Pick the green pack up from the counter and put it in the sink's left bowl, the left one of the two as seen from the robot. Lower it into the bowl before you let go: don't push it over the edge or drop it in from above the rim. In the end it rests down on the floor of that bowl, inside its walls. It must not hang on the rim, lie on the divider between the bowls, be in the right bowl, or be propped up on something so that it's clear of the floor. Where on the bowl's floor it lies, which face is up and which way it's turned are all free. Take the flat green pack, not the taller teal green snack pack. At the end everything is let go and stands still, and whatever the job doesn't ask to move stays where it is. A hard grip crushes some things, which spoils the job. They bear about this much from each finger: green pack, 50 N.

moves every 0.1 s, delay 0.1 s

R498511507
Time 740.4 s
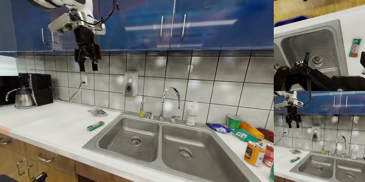C509 R446502359509600501413507548088e411438242

R495522514
R493532521500501501500
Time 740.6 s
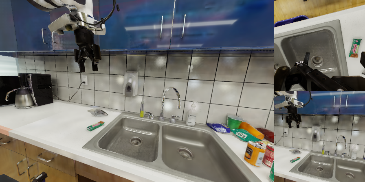C509 R446504360509600501413507548088e411438243

R490539526
R488542528500502502500
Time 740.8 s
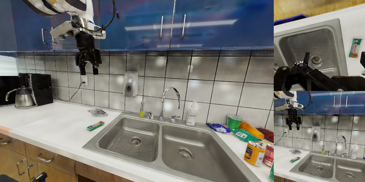C509 R445511364509600501413507548088e412436247

R488542529500503502500
R488541528500503502500
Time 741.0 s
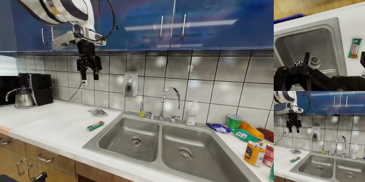C509 R444516367508600501413507548088e412435250

R488540528500503502500
R487539528500503503500
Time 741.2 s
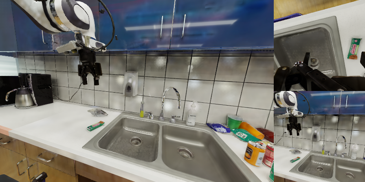C509 R442523372508600500413507549088e414434256

R487539529500503503500
R487539529501502503500
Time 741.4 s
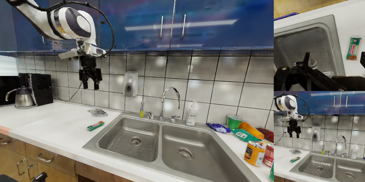C509 R441528375507600500413506550088e415433259

R488540529501502502500
R487540529500503502500
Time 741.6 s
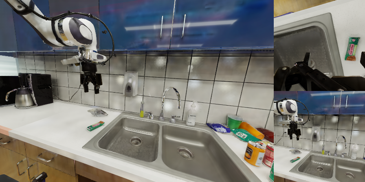C509 R439535379506600500414505550088e416433266

R487540528500503502500
R488540529500503502500
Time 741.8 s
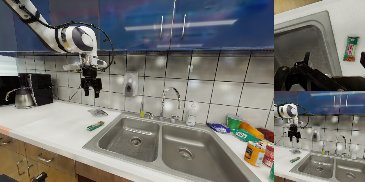C509 R438542383505600500414504551088e418433272

R488539531500503502500
R489538532500503502500
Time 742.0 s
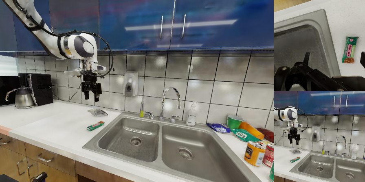C509 R436546385505600500414504551088e419433276

R489538533
R490538534
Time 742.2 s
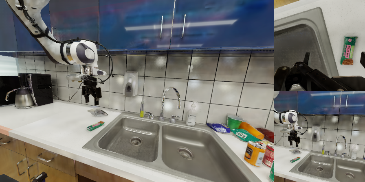C509 R435552389503600500415503552088e420434282

R491538534500502501500
R491538535
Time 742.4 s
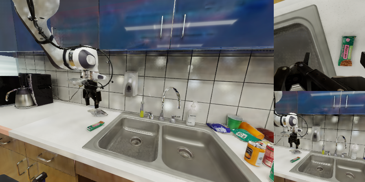C509 R433558392503600500415502553088e422435288

R492539535
R492539535500502501500
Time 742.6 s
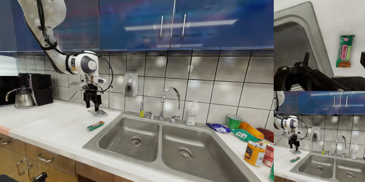C509 R432566397502600500415501553088e424437296

R491540535
R492541534
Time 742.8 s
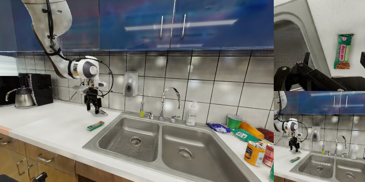C509 R431570400501600500415501553088e425439301

R492541533500502500500
R492542532
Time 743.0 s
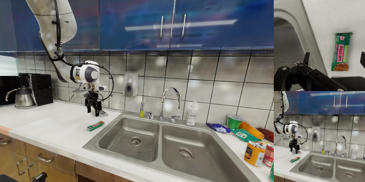C509 R429576403500600500416500554088e426442307

R493542531500503500500
R496530525
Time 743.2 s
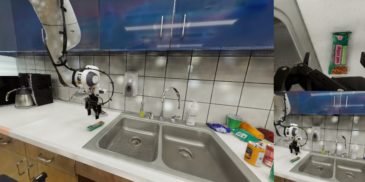C509 R428582406500600500416500554088e427445313

R498528522
R500524519
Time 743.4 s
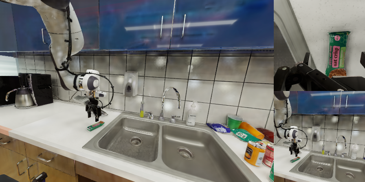C509 R427587409499600499417500555088e428448317

R501522518
R501518515
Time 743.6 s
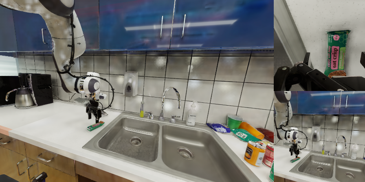C509 R426591410499600499417500555088e428450320

R501516513
R502514511
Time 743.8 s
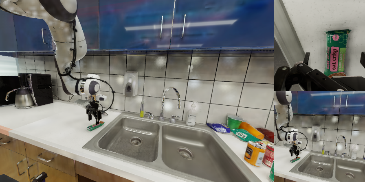C509 R426594411499600499417500555088e429452322

R502512510
R502511509
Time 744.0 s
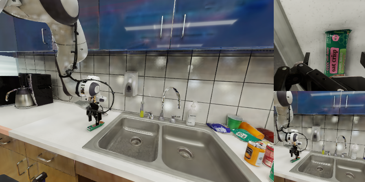C509 R426596411499600499417500555088e429453323

R502510509
R502510508
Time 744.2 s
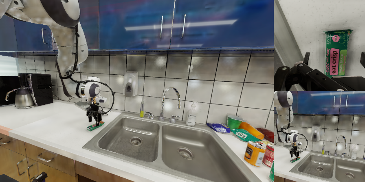C509 R426597412499600499417500555088e429454324

R502510508
R503507508
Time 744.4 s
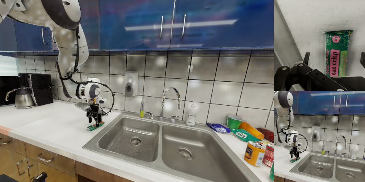C509 R426599412499600499417500555088e429455325

R503504507
R503501507
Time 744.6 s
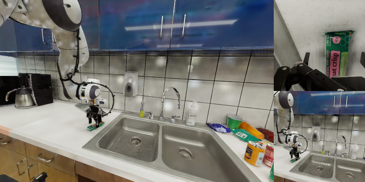C509 R426600412499600499417500555088e429456326

R503500507
R503499507
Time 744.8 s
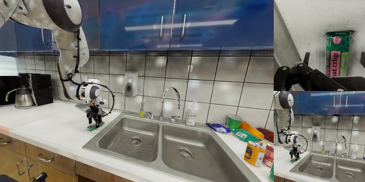C509 R426600412499600499417499555088e429456326

R503499507
R502500505
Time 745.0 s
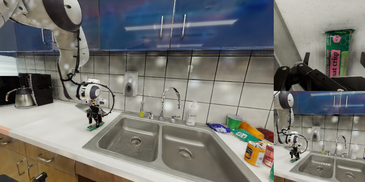C509 R426600413500600500417500556088e429456326

R501500503
R500501502
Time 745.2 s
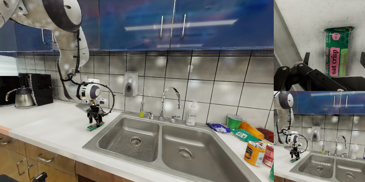C509 R427600414500600500417500556088e429456326

hold
hold
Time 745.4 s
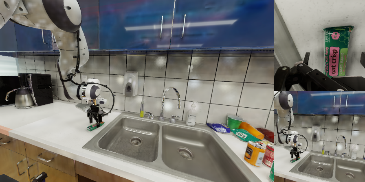C509 R426600414500600500417500556088e428456326

hold
hold
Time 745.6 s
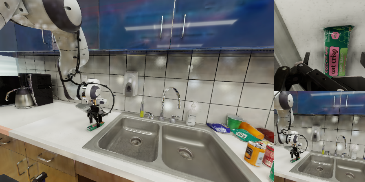C509 R427600414500600500417500556088e428457327

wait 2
R500503501
R500506503
R500507504500499501483
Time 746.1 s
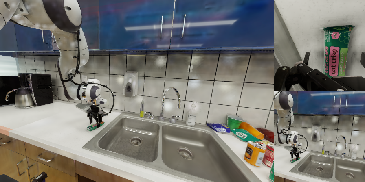C509 R427600414500600500417501556088e429457327

R500507504500499501483
R500505503500499500460
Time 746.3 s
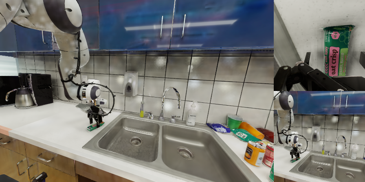C509 R427601415500600500417501556072e429458328

R500503502500499500460
R500501502500499500460
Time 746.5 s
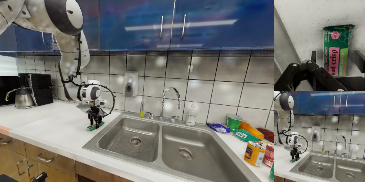C509 R427602415500600499417501556058e429458328

R500500502500500500460
R500500501500500500460
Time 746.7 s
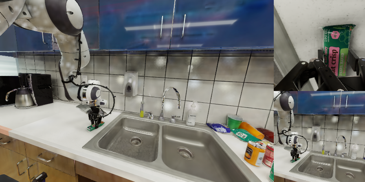C509 R427602415500600500417501556040e429458328

R500500500500500500461
R500501499500500500461
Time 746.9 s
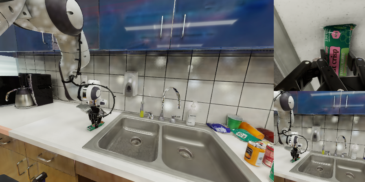C509 R427602415500600500417501556040e429458328

R500500500500500500461
hold
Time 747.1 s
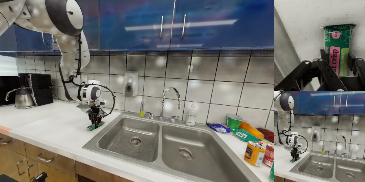C509 R427602416501600500417500556040e429458328

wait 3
R502488499
R504475498
R513466495
R523459489
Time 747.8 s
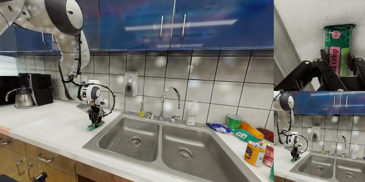C509 R428598417501600501417500556040e429457327

R534463482
R541470476
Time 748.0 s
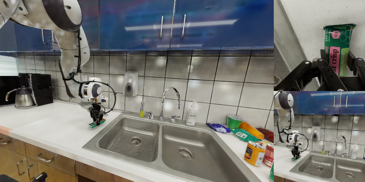C509 R432595417502600501417501556040e430455325

R544480471
R543487469498499502490
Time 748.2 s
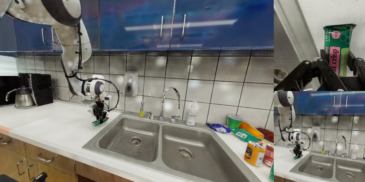C509 R439592415502600502417501556040e431453322

R541491469498499503490
R539492470498499503490
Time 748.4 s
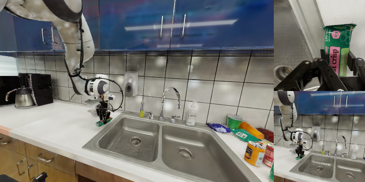C509 R446591412502600501417501556040e434452321

R539491472
R539491473
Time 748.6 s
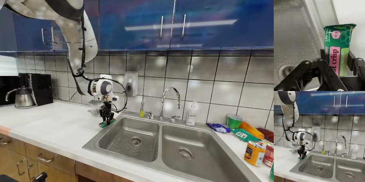C509 R455592409502600500417501556040e437452319

R539492474
R538494474
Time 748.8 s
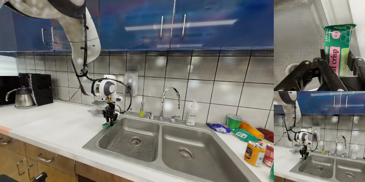C509 R462592406502600500417501556040e439451318

R538498475
R537501475
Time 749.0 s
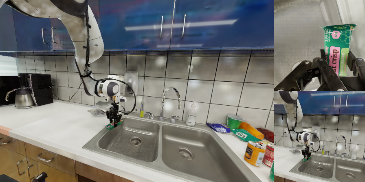C509 R467592404502600499417502556040e440451318

R535507477
R534513480
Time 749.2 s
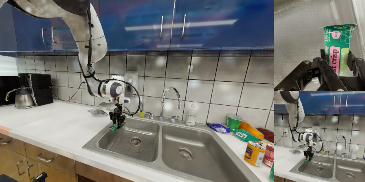C509 R474592401502600499417502556040e442452317

R531522483
R529529485
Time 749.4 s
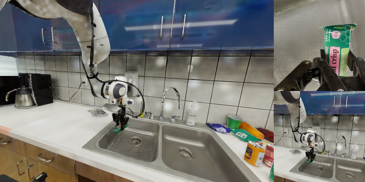C509 R480596397502600498417502556040e445453317

R525535488
R522539491
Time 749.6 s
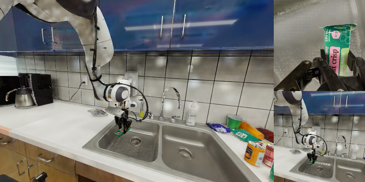C509 R484600395501600498417502556040e447455318

R519542495
R516544499
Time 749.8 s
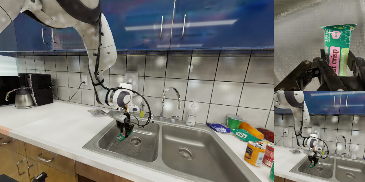C509 R487606393501600498417502556040e450458321

R513545501
R510545502
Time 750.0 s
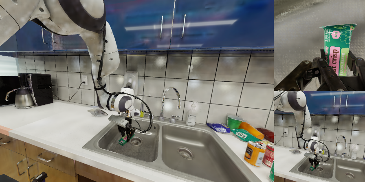C509 R489614393501600498417502556040e453463324

R507533503
R505529504
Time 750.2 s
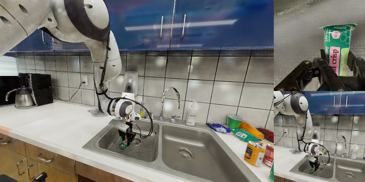C509 R489619392501600498417502556040e454466326

R505525504
R504523504
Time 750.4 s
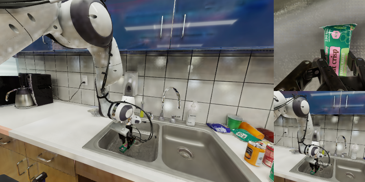C509 R490624393500600498417501556040e456470328

R504519503
R503517503
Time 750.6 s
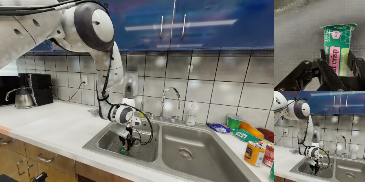C509 R490626393500600498417501556040e456472329

R503514503
R503512503
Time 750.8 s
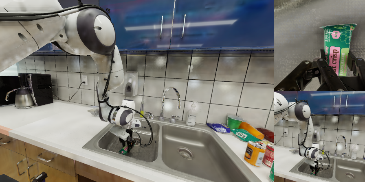C509 R490629393500600498417501556040e457474330

R503510503
R503509503
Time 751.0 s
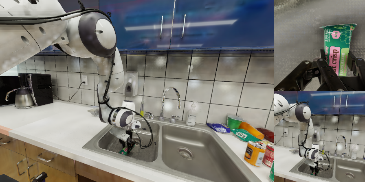C509 R490631393500600498417501556040e457475331

R502509503
R502509502
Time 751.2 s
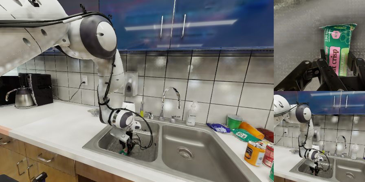C509 R490632393500600498417501556040e458476331

R502507502
R502504502
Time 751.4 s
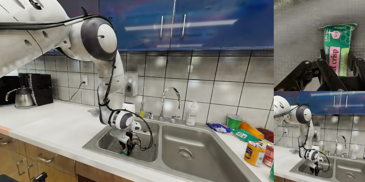C509 R490634393500600498417501556040e458477332

R502501502
R502500502
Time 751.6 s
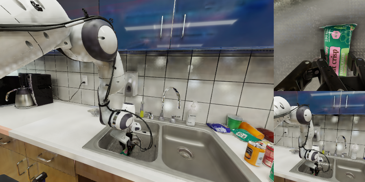C509 R490634393500600498417501556040e458477332

R502500501
hold
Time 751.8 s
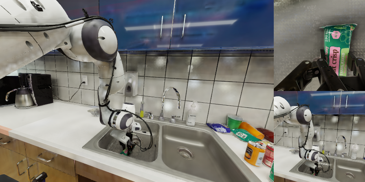C509 R490634393500600499417501556040e458478332

hold
R500500500501500500540
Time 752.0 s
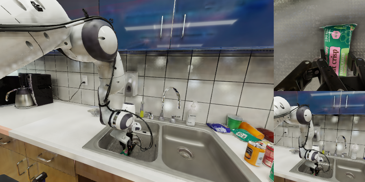C509 R491634393500600499417501555040e458478332

R499500500501500500540
R498499500501500501540
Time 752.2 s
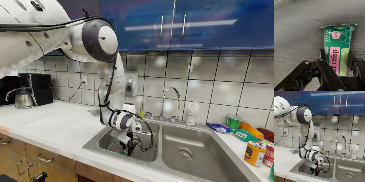C509 R491634393501600500417501555047e458478332

R498498500500500501540
R497482500500500501531
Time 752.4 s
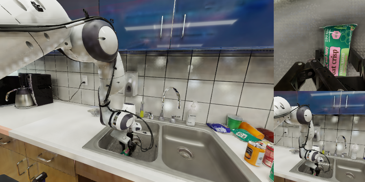C509 R491634393500600500417500555070e459478332

R497465500500500501523
R497443499500500500513
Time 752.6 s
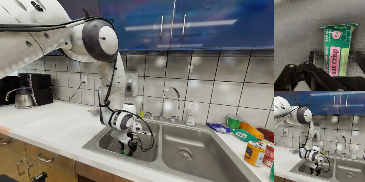C509 R492633394501600501417500555083e459477331

R496425496
R493414491
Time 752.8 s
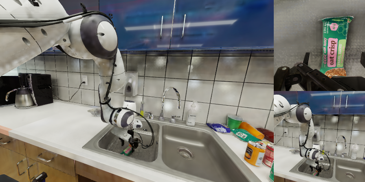C509 R493622397502600502417500555088e457471328

R491409487497501502500
R489432484497501502500
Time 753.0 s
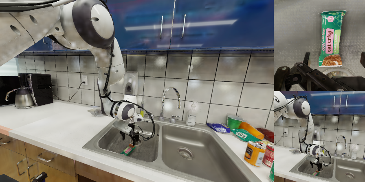C509 R493613398502600502417500555088e455465325

R489441482497500502500
R489449482497500502500
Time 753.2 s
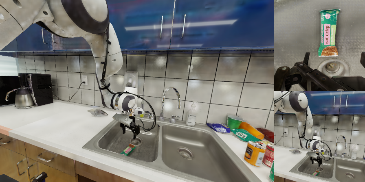C509 R493602397501600502417500555088e452458320

R489464484497500502500
R490476486
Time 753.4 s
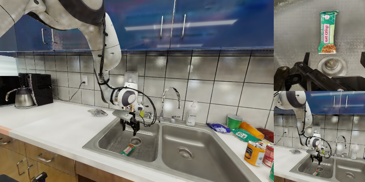C509 R493597397501600502417500555088e451455317

R491486486
R491493487
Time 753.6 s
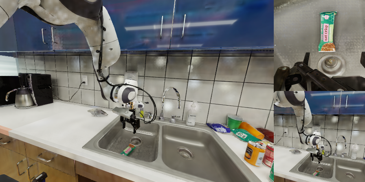C509 R493596396501600502417500555088e450455317

R492495488
R492494489
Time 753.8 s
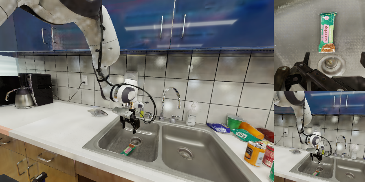C509 R492596396501600501417500555088e450454316

R494493491
R496493494
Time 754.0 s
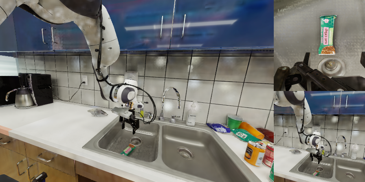C509 R491596394500600500417500555088e450454316

R498494496
R499497498
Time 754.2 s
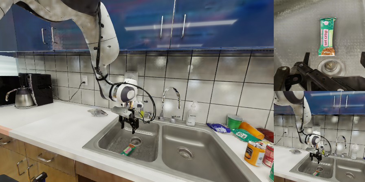C509 R491595394500600500417500555088e449453315

hold
R500502501
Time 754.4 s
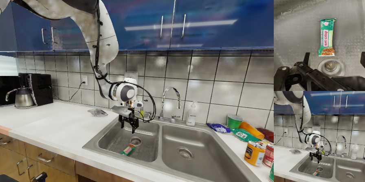C509 R490594393500600499417500555088e449452314

R501503502
R501502502
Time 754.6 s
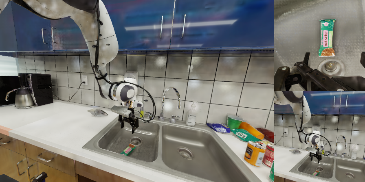C509 R490594393500600499417500555088e449452314

R501502502
R501502502
R501502502
R501502502
R501502502
R501502502
R501502502
R501502502
R501502503
R501501503
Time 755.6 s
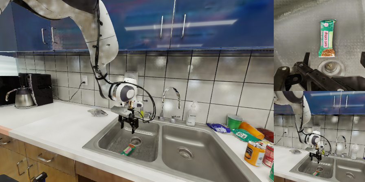C509 R490595393499600499417500555088e449452315

R502500503
R501500503
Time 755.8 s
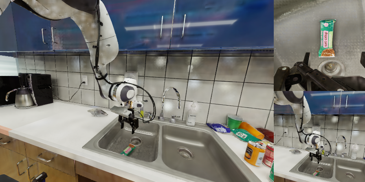C509 R490595393499600499417500555088e449452315

hold
hold
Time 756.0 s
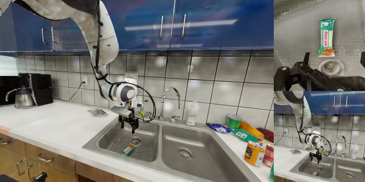C509 R491595393500600499417500555088e449453315

hold
hold
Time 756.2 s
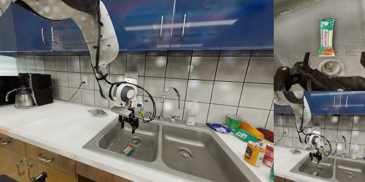C509 R491595394500600499417500555088e449453315

done
